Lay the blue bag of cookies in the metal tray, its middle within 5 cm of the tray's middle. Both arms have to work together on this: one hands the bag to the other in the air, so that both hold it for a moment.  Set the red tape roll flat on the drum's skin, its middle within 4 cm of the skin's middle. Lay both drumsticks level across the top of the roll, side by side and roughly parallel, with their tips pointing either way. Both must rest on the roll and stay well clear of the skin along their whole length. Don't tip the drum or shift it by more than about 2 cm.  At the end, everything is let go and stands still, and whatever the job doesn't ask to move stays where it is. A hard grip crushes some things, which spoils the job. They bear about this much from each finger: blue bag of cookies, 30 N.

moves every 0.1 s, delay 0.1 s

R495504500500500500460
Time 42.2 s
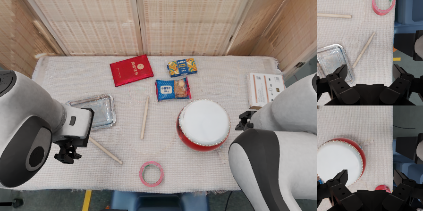C566 R561637280499600499495499400085e557553162 L438639283501600497494497400085e431553167

R489508499500500499460
R474519498500500499464
R464526498500500500474
R454534497500499500484
R450536498501499500493
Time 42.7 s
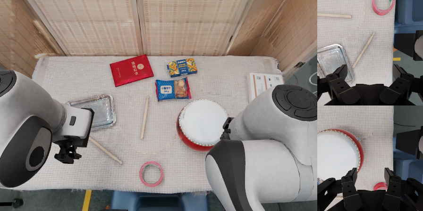C566 R544649278500600499497499400044e557551166 L438639283501600497494497400085e431553167

R446538497
R447538497501499500500
R448538497
R448538498500499500500
R448539497
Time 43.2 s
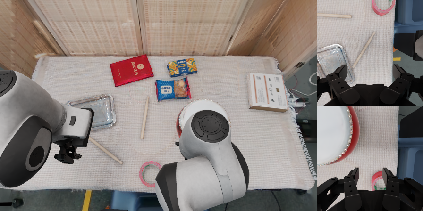C566 R518667276501600500499500400044e555547180 L438639283501600497494497400085e431553167

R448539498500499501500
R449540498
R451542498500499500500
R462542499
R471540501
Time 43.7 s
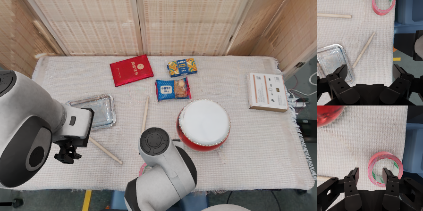C566 R493689274500600499501499400044e547546205 L438639283501600497494497400085e431553167

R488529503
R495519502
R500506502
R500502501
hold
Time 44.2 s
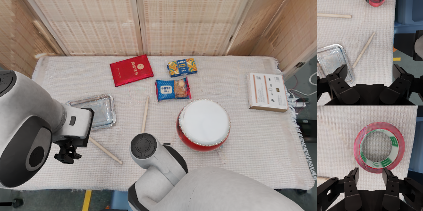C566 R490697274501600499501499400044e543549220 L438639283501600497494497400085e431553167

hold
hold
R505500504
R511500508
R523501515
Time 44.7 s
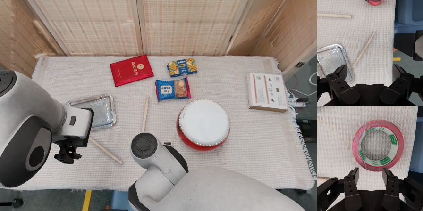C566 R492697276501600499501499400044e544549221 L438639283501600497494497400085e431553167

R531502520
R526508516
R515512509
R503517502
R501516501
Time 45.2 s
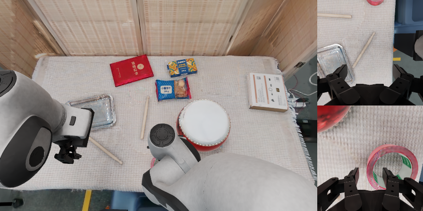C566 R502702282500600499501499400044e546550226 L438639283501600497494497400085e431553167

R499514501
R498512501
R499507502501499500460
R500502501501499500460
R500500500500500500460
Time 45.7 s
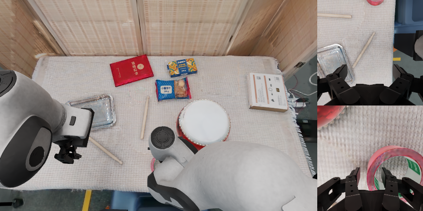C566 R502707282500600500502500400030e545553232 L438639283501600497494497400085e431553167

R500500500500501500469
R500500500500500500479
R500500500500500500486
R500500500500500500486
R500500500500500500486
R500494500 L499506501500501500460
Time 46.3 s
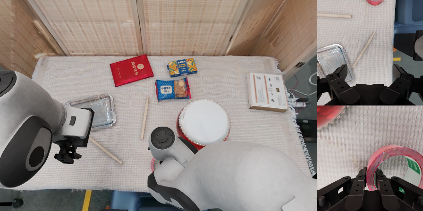C566 R502707282500600500502500400014e545552230 L438639283501600497494497400085e431552168

R500487500 L498513502500502501460
R502471501 L496530505500505501463
R504459501 L495542508501508500472
R508452506 L494556510501513499481
R511452509 L493561510501517499491
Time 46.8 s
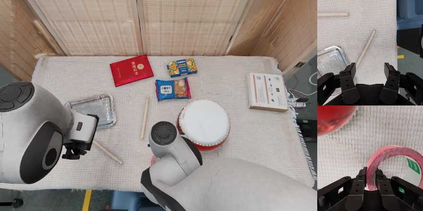C566 R504689285500600501502501400014e547548215 L435659286500600498477498403045e431549180

R518458516 L493563511501518500500
R521462519 L493562512502518500500
R527468525 L494562511501517499500
R529470528 L494563510501516499500
R536475535 L495555509501512500500
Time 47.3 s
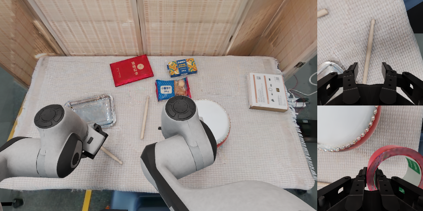C566 R515672295500600501501501400014e550545204 L432689290500600499450499414045e431545206

R539478538 L497548508501509500500
R542484541 L499530505501505499500
R541488542 L499519503
R541491543 L500506501
R541493542
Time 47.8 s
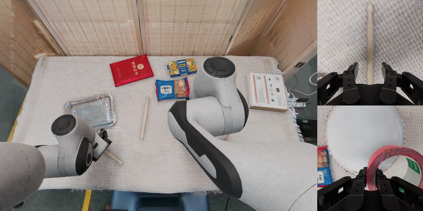C566 R540663319500600501501501400014e554546213 L431704292500600500443500418045e434549228

R532501534
R525507526
R511512513
R504512506
R499507500
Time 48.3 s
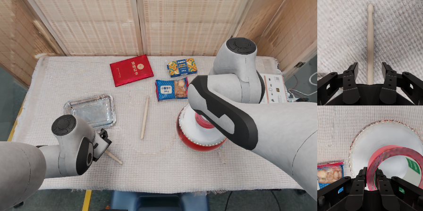C566 R549667328500600500502500400014e557548222 L431704292500600500443500418045e434549229

hold
R501498501
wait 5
R500505499 L502503499
R501509499 L503507498
R501514499 L502512498
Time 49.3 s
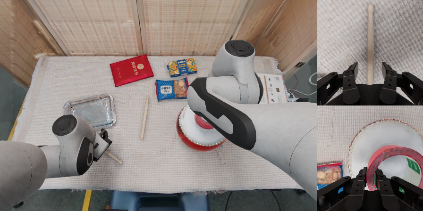C566 R549669327500600500502500400014e557549224 L431706292500600500443500418045e434550230

R500515501 L501514499
R500511501 L500512500
R500507502 L500509501
R500503501 L500504500500500500460
R500503501 L500501500500500500460
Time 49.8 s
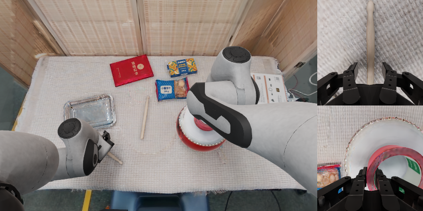C566 R549673327500600500502500400014e558549226 L432711291500600500443500418042e435552236

R500502501500500500522 L500499500500500500460
R500502501500500500522 L500499500500500500467
R500501501500500500521 L500499500500500500476
R500502501500500500512 L500499500500500500485
L500499500500500500485
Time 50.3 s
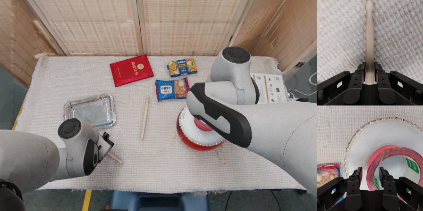C566 R549674327500600500502500400035e558550226 L432711291500600500443500418015e435552237

L500499500500500500485
hold
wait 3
R500492500 L500494500
R499485500 L500488500
R501472498 L512479502500501500490
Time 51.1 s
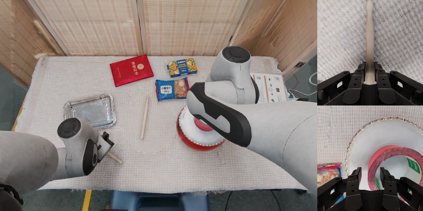C566 R549670328501600500502500400035e558549223 L432707292500600500442500418015e435550232

R502466497 L524476504499502500490
R518469489 L542473508499504500490
R534476482 L549472512500505500490
R552484473 L556473513500505500490
R556487469 L556475512499506500490
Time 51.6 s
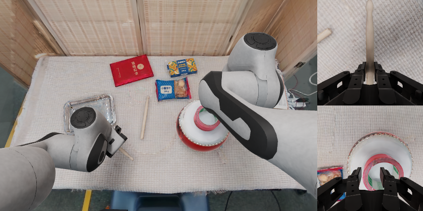C566 R566657320501600500501500400035e558546211 L456693297500600500435500424015e437547221

R557491467 L555476513499507501490
R557493468 L556476514500507500490
R558494470 L557476513500507500490
R559494470 L556477513499507500490
R553494472 L556477514499508500490
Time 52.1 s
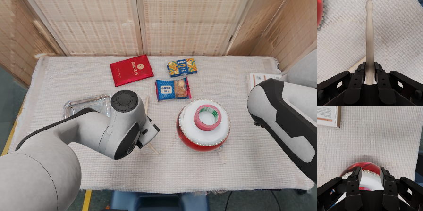C566 R594653305500600500501500400035e559545201 L483681302500600500426500433015e442547219

R546495474 L558478515499508500490
R529497483 L557478514500508500490
R518498490 L557478514500508500490
R505499496 L557477514499507500490
R501499498 L558477514499507501490
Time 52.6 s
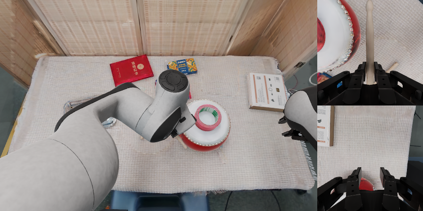C566 R609652297500600500501500400035e560545197 L513668309500600500417501445015e449550226

L558478515499507501490
L558479514499507500490
L557481514499506500490
L557482515500505500490
L548490512499503500490
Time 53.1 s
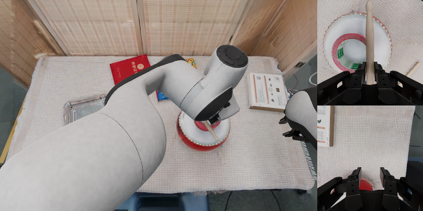C566 R609652297500600500502500400035e560545197 L546656316500600501410500456015e460557236

L538496510499502500490
L519506506
L509510502
L502508499
L502503501
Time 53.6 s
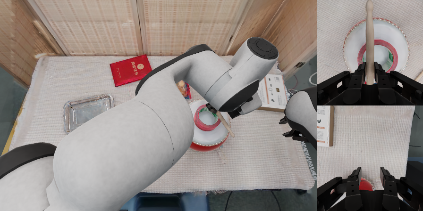C566 R609652297500600500502500400035e560545197 L553657318500600500410500457015e466563242

hold
hold
hold
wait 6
L499506500
L498512499
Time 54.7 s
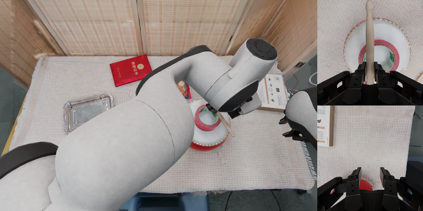C566 R609652297500600500502500400035e560545197 L553659318500600500410500457015e467563242

L499518499
L499518500
L499512501
L499508501
L499503500
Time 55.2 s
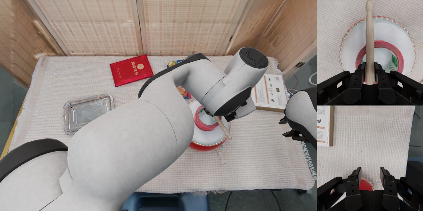C566 R609652297500600500502500400035e560545197 L553666318500600499410500457015e467564244

hold
L499501500501501501514
L499501500500501501509
L499501499500500500509
hold
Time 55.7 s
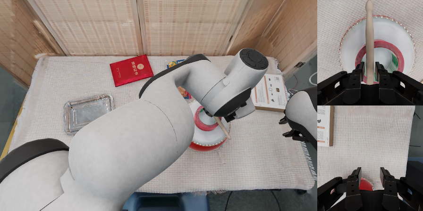C566 R609652297500600500502500400035e560545197 L553666318500600500409500458024e467564243

hold
hold
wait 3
L500494500
L500488500
L498475501500501500500
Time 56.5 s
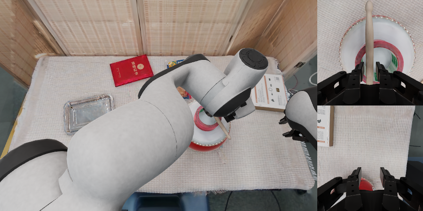C566 R609652297500600500502500400035e560545197 L553662318500600500409500458024e466563242

L497468501500502500500
L486473502500503500521
L477484503499504500521
L465502506499505500519
L458512508500507500510
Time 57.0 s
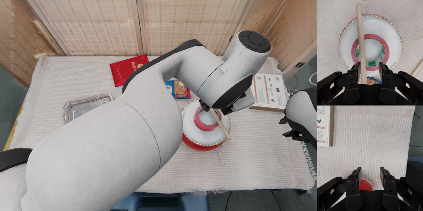C566 R609652297500600500502500400035e560545197 L541654321499600500406499465044e460558239

L453524508500509499500
L450530509500510499500
L450534510500511499500
L452534509500512499500
L453534508500512499500
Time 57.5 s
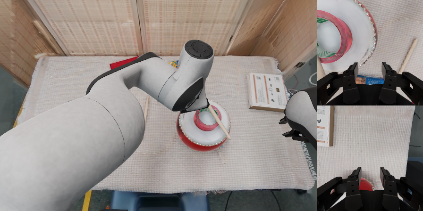C566 R609652297500600500502500400035e560545197 L514671326500600499401499485045e452556239

L453534509501512499500
L453535509501511500500
L454536509500511500500
L456539510500510500500
L457540511501509499500
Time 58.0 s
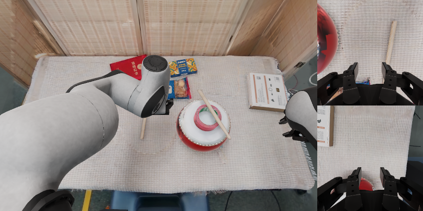C566 R609652297500600500502500400035e560545197 L491688330499600499400499503045e448558244

L467539508501507499500
L477537506500505500500
L492526504500503500500
L500518503
L502506502
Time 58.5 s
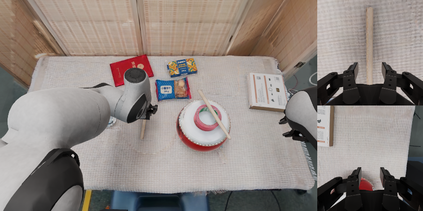C566 R609652297500600500502500400035e560545197 L480704332500600500401500511045e446563252

L501502501
hold
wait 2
L501504500
L500507499
L500512499
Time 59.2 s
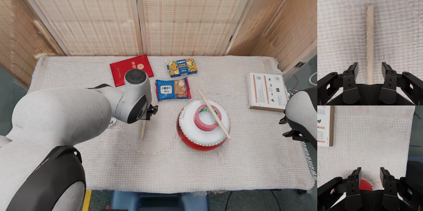C566 R609652297500600500502500400035e560545197 L480706332500600500401500511045e446564254

L499513499
L499512500
L500509501
L500504501500500500460
L500501501500500500460
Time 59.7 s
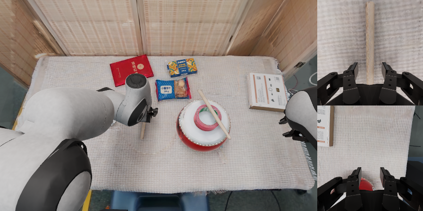C566 R609652297500600500502500400035e560545197 L480711332500600499401500511038e447567256

L500499501500500501460
L500500500500500500467
L500500499500500500476
L499500500500500500485
L499500500500500500485
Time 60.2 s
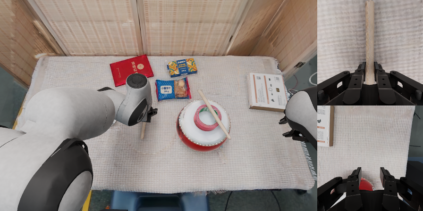C566 R609652297500600500502500400035e560545197 L480711332500600500401500511015e447566256

L499500500500500500485
L500493499
L500486499
L511470496500497500490
L522460493500495500490
L538453488500492500490
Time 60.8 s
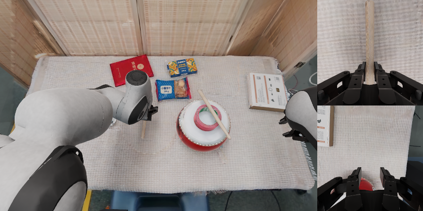C566 R609652297500600500502500400035e560545197 L484700331500600500400500507015e447562251

L544454486499489500490
L548456486499487501490
L548458487499487501490
L549459487500487501490
L549459486500486500490
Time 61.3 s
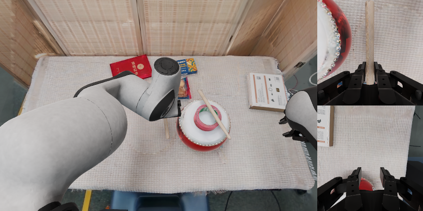C566 R609652297500600500502500400035e560545197 L509677324500600500401500484015e451556239

L549459487500486500490
L549459486499486500490
L549463487499488501490
L549466487500490501490
L540480490500493501490
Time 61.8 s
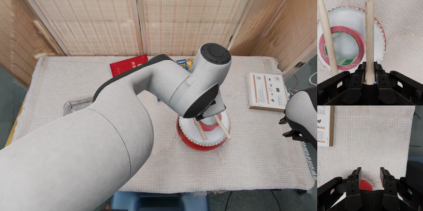C566 R609652297500600500502500400035e560545197 L536657316501600500408501461015e456555235

L531491493500496501490
L515504498
L507510500
L501507500
hold
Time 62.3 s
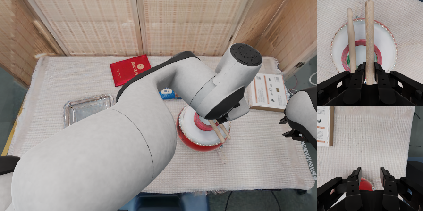C566 R609652297500600500502500400035e560545197 L544658314500600500409500459015e460557236

L500497500
hold
hold
hold
hold
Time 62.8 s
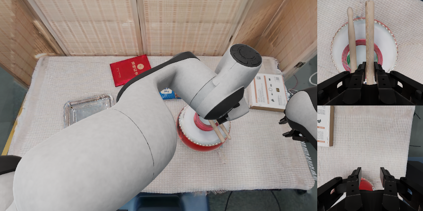C566 R609652297500600500502500400035e560545198 L544657314500600500409500458015e460557237

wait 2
R497503505499502500524 L501506500
R493506509498503500524 L501512500
R484515522493508500520 L502518501
R478520532490512501511 L502519501
R471525543485517502500 L502514501
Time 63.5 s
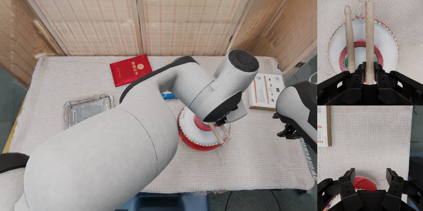C566 R601659306498599489487489402060e564548213 L544664313500600500409499458015e461558238

R469526545482522503500 L501509501
R468525545480524506500 L501504502
R469524544480525508500 L501502502
R472522541480525510500 L501501501500499500514
R472521541481525511500 L501501501500499500509
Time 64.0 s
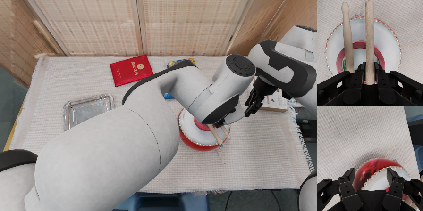C566 R584673328473588461450453428060e573565247 L544665313500600500409500458018e462559239

R471521541483525513500 L501501501500500500509
R472521540484525514500
R472521541486525516500
R470522542487525517500
R468524543489525518500
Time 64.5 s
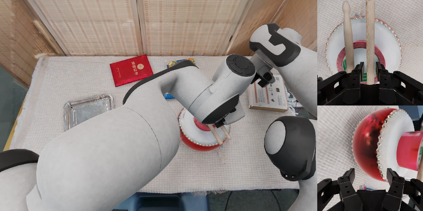C566 R568686349431563465444422471060e582593267 L544666314500600500409500458024e462559239

R466525544491525519500
R464526544494523518500
R463527544496521516500
R465523534497515511500
R470519524498510508500
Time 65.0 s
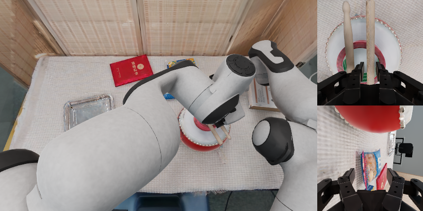C566 R550699370407536491464407496060e586614273 L544666314500600500409500458024e462559239

R479510510499504504500
R485507503
R493503499
R497502499
hold
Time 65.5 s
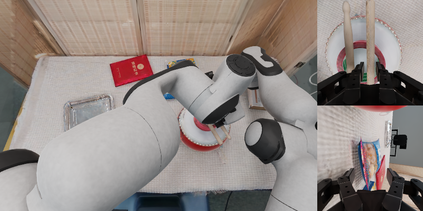C566 R544701372406534493466406498060e585619275 L544666314500600500409500458024e462559239

hold
hold
hold
L500493500
L500486500
L495479503500498500500
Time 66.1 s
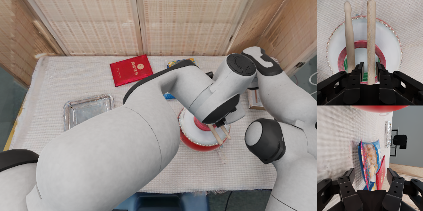C566 R544701371406534493466406498060e585618275 L545662314500600500410500457024e461559239

L491477506500497500500
L478486521500492500516
L468494532499488500516
L458504542499483500514
L458507544499479500505
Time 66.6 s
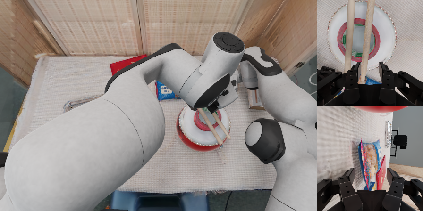C566 R544701371406534493466406498060e585618275 L532657327500600500420500440040e458558240

L459511544500476500500
L459512545500475500500
L460515543500475500500
L463516542500475500500
L468521537500477500500
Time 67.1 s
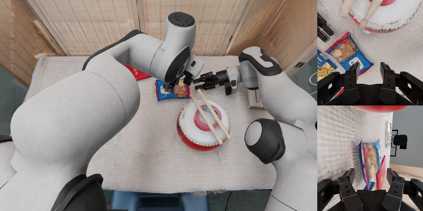C566 R544701371406534493466406498060e585618275 L507666353500600500460500408040e456565251

L471525534500478500500
L475532528500480500500
L478536525500482500500
L484542518500483500500
L488545515500485500500
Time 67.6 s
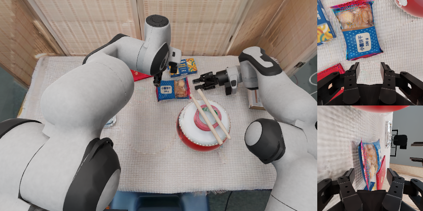C566 R544701371406534493466406498060e585618275 L496683366500600500493500400040e457575261

L494543509500488500500
L497538506500491500500
L500525502500495500500
L500515501
L500504500
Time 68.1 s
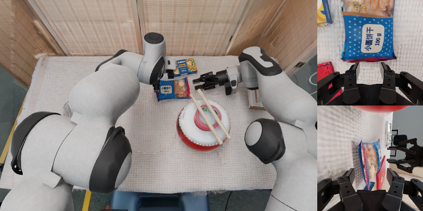C566 R544701371406534493466406498060e585618275 L494701368500600500507500400040e459584268

hold
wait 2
L499506501
L498512502500501500500
L498518503
L499519502
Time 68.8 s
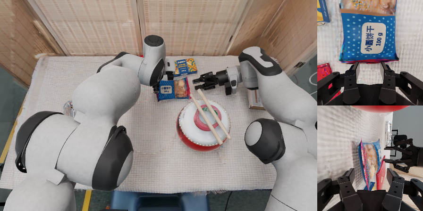C566 R544701371406534493466406498060e585618275 L493705368499600500506500400040e459586269

L500515501
L501512500
L501511500
L501512500
L500508500
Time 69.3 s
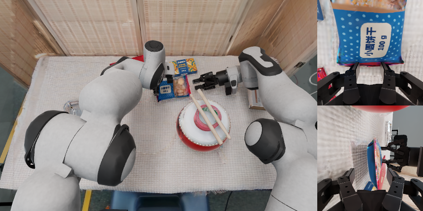C566 R544701371406534493466406498060e585618275 L493710369499600500506500400040e460590270

L500506499
L500504499
L500503499
L501503499
L501503499
L500503499
L500502499
R493500500 L500502499
R485500499 L500502499
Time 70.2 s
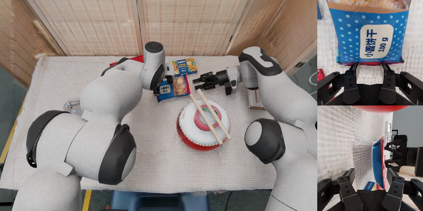C566 R544701371406534492466406498060e584617275 L493711369500600500506500400040e460591271

R473501499500502500500 L500502499
R467502499
R468503498
R472502499
R481502500
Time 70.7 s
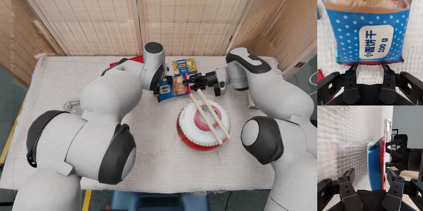C566 R527702370406534493466406498060e579612275 L493712369500600500506500400040e460591271

R486501500
R494499501500502500464
R498498501500502500464
R501498500500501500469 L497494500
R500498500500500500478 L494488500
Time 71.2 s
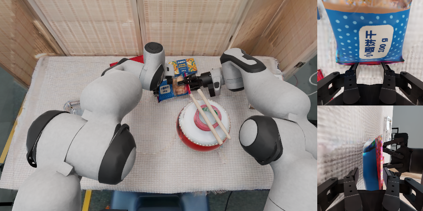C566 R525702370406535495465406499031e578611276 L493711369500600500506500400040e458590271

R500499500500500500488 L480478498494494499500
L467472495488487498500
R500493500 L456470497482481496520
R500486500 L455473497480478495520
R497471500500500502500 L460478496479478493517
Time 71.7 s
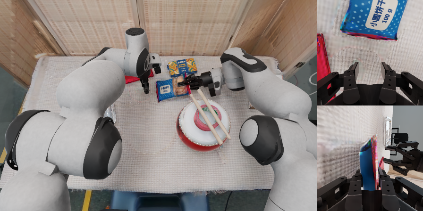C566 R525697370406535494466406498024e578607275 L473699366511596474535472411056e447591274

R493462500 L464480498480477491508
R483462500500499504500 L467481498481477488500
R473465500499498504500 L466481499482477487500
R460473500499498506500 L467481498483477486500
R454476500499498506500 L469481498485477485500
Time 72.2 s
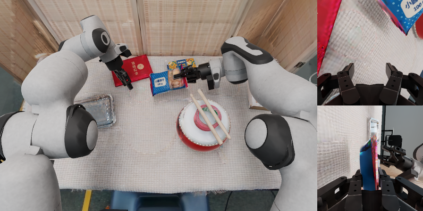C566 R514681370404528491472404497024e575601274 L456691364543579456556438444060e431599279

R449481500499498507500 L470481498487477483500
R448485502499497507500 L469481498488477482500
R448489503499497508500 L468482497489477481500
R447491503499497508500 L468482497491476480500
R448491502498497508500 L466481497494476479500
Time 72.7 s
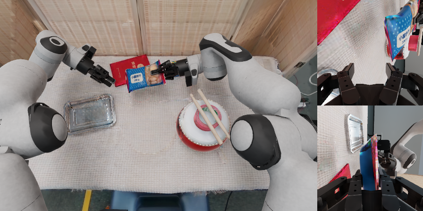C566 R486673370402515485485401498024e566605276 L438682364583547471545412485060e410602276

R447490503498497507500 L465479497495477479500
R447491504499498507500 L462478497497477479500
R447492504499498507500 L460477497499477478500
R451492504499498505500 L459477496501480481500
R455492504499499504500 L461478495502483485500
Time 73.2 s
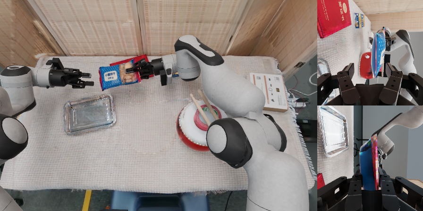C566 R457669370402503479497400499024e555616279 L416671363599509511509400501060e393598268

R469493504499500503500 L475484498502490491500
R481496504 L486489498501495495500
R496499504 L497495501
R500499502 L500497501
hold
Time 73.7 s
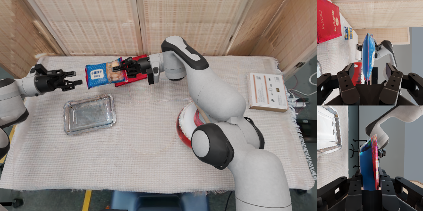C566 R448667370402501479499400500024e547622279 L408667362598500521500400500060e387596263

hold
R501498501
R501498501
hold
hold
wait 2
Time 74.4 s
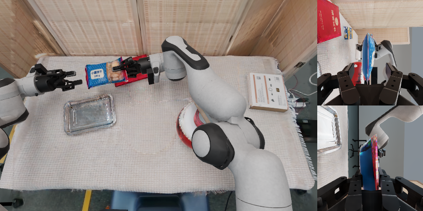C566 R448667371402500479500400500024e548622279 L408667362598500521500400500060e388596264

hold
L506502501
L513505503
L526505506
L535503509
L535501508
L529500507
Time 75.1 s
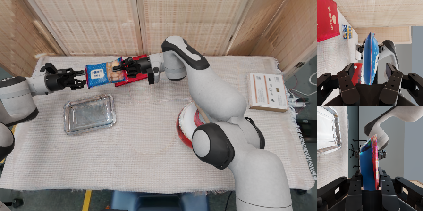C566 R448667371402500479500400500024e548622279 L423668365598500520500400500060e392594265

L519500504
L514499503
L507499502500499500466
L501500501500499500466
L498501500500499500469
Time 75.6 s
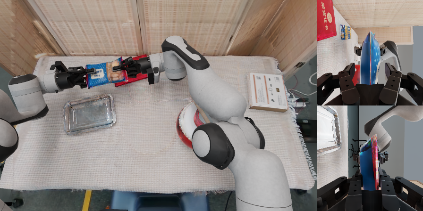C566 R448667371402500479500400500024e548622279 L428668366598500521500400500048e395592266

L499501500500499500478
L501500500500499500488
hold
hold
L501501500
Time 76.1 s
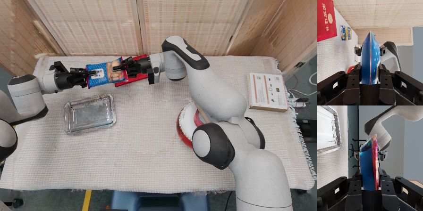C566 R448667371402500479500400500024e548622279 L428668366598500522500400501027e395591266

hold
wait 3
R499500500500499500536
R499500500500499500536
R505501502500500500532
R514504504500501500523 L498499500
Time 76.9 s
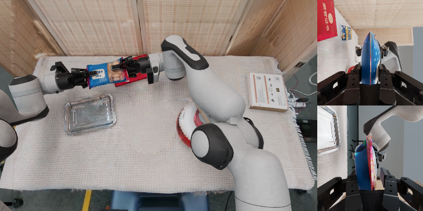C566 R449667371402500479500400500050e549623279 L429669366598501522500400501027e394591265

R529502506500500500514 L491498499
R537500507500499500505 L487499497
R541500508 L479501491500501501500
R540501508 L475504486499501503500
R527503505 L474509473498500510500
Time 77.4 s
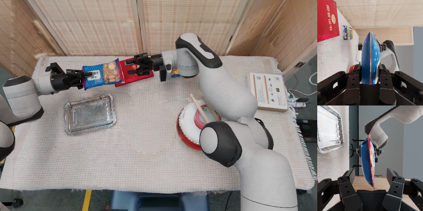C566 R467667375402500479500400500060e554624279 L419670362598505521505400501027e394587262

R517502503 L477513462497500515500
R505501501 L483514454496500519500
R502501500 L486516454495499520500
R501502500 L487521455495499520500
R501502500 L488522455496500518500
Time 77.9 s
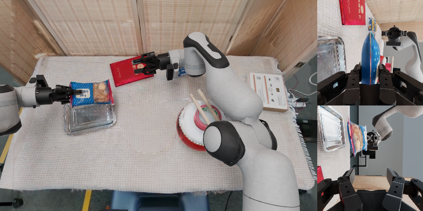C566 R470667375402500479500400500060e556625280 L409679339590540520539408509027e398575255

R502502500 L490523467497500513500
R502502500 L493524477498500509500
L498520490499500505500
L500515497
L499513502
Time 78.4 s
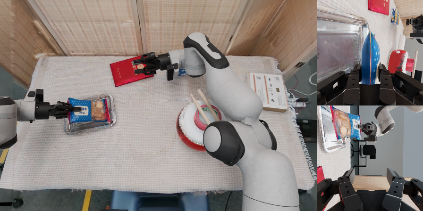C566 R470667375402500478500400500060e556625280 L406689330584550519549414511027e401570252

L497516502
L497517501
L497516501
L498510501
L498507501
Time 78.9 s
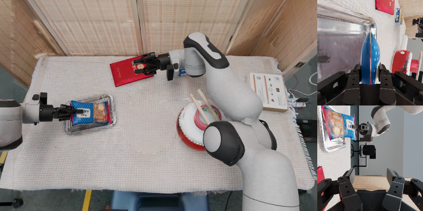C566 R470667375402500478500400500060e556625280 L405697330584550519549414511027e399574255

hold
hold
hold
hold
L498505500500500502533
L497510499499500505533
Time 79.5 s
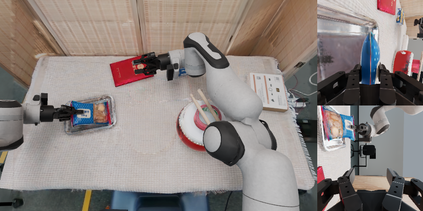C566 R470667375402500478500400500060e557625280 L405698331583552519551415511034e399574256

L496511498498500507531
L497508498498500507522
L496504498498500507513
L496504497498500506505
L489501495499500503500
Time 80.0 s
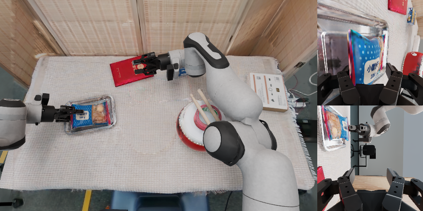C566 R470667375402500478500400500060e557625280 L403702330577561518559421514060e400573256

L481497494
L475491493
L476490494
L478488495
L478485494
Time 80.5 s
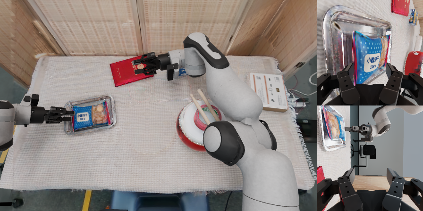C566 R470667375402500478500400500060e557625280 L391698328577561518560421514060e400572253

L480475494498501504500
L482467494497501508500
L490459497497500511500
L495460496497500511500
L500472496498500507500
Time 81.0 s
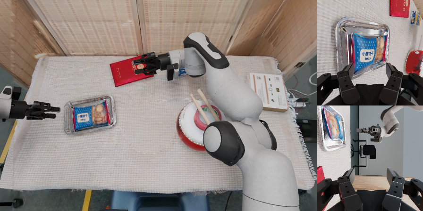C566 R470667375402500478500400500060e557625280 L383681326568572516570430515060e403565247

L500481498
L500495498
L500499498
hold
hold
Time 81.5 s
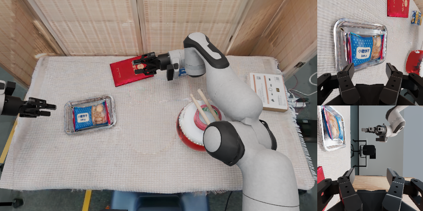C566 R470667375402500478500400500060e557625280 L383676326566573515571432516060e406560243

hold
hold
hold
hold
hold
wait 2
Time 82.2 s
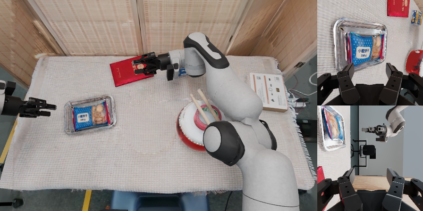C566 R470667375402500478500400500060e557625280 L383676326566573515571432516060e407560243

hold
hold
hold
hold
hold
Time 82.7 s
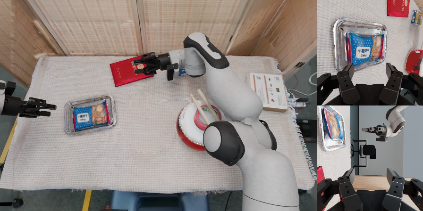C566 R470667375402500478500400500060e557625280 L383676326566573515571432516060e407560243

done
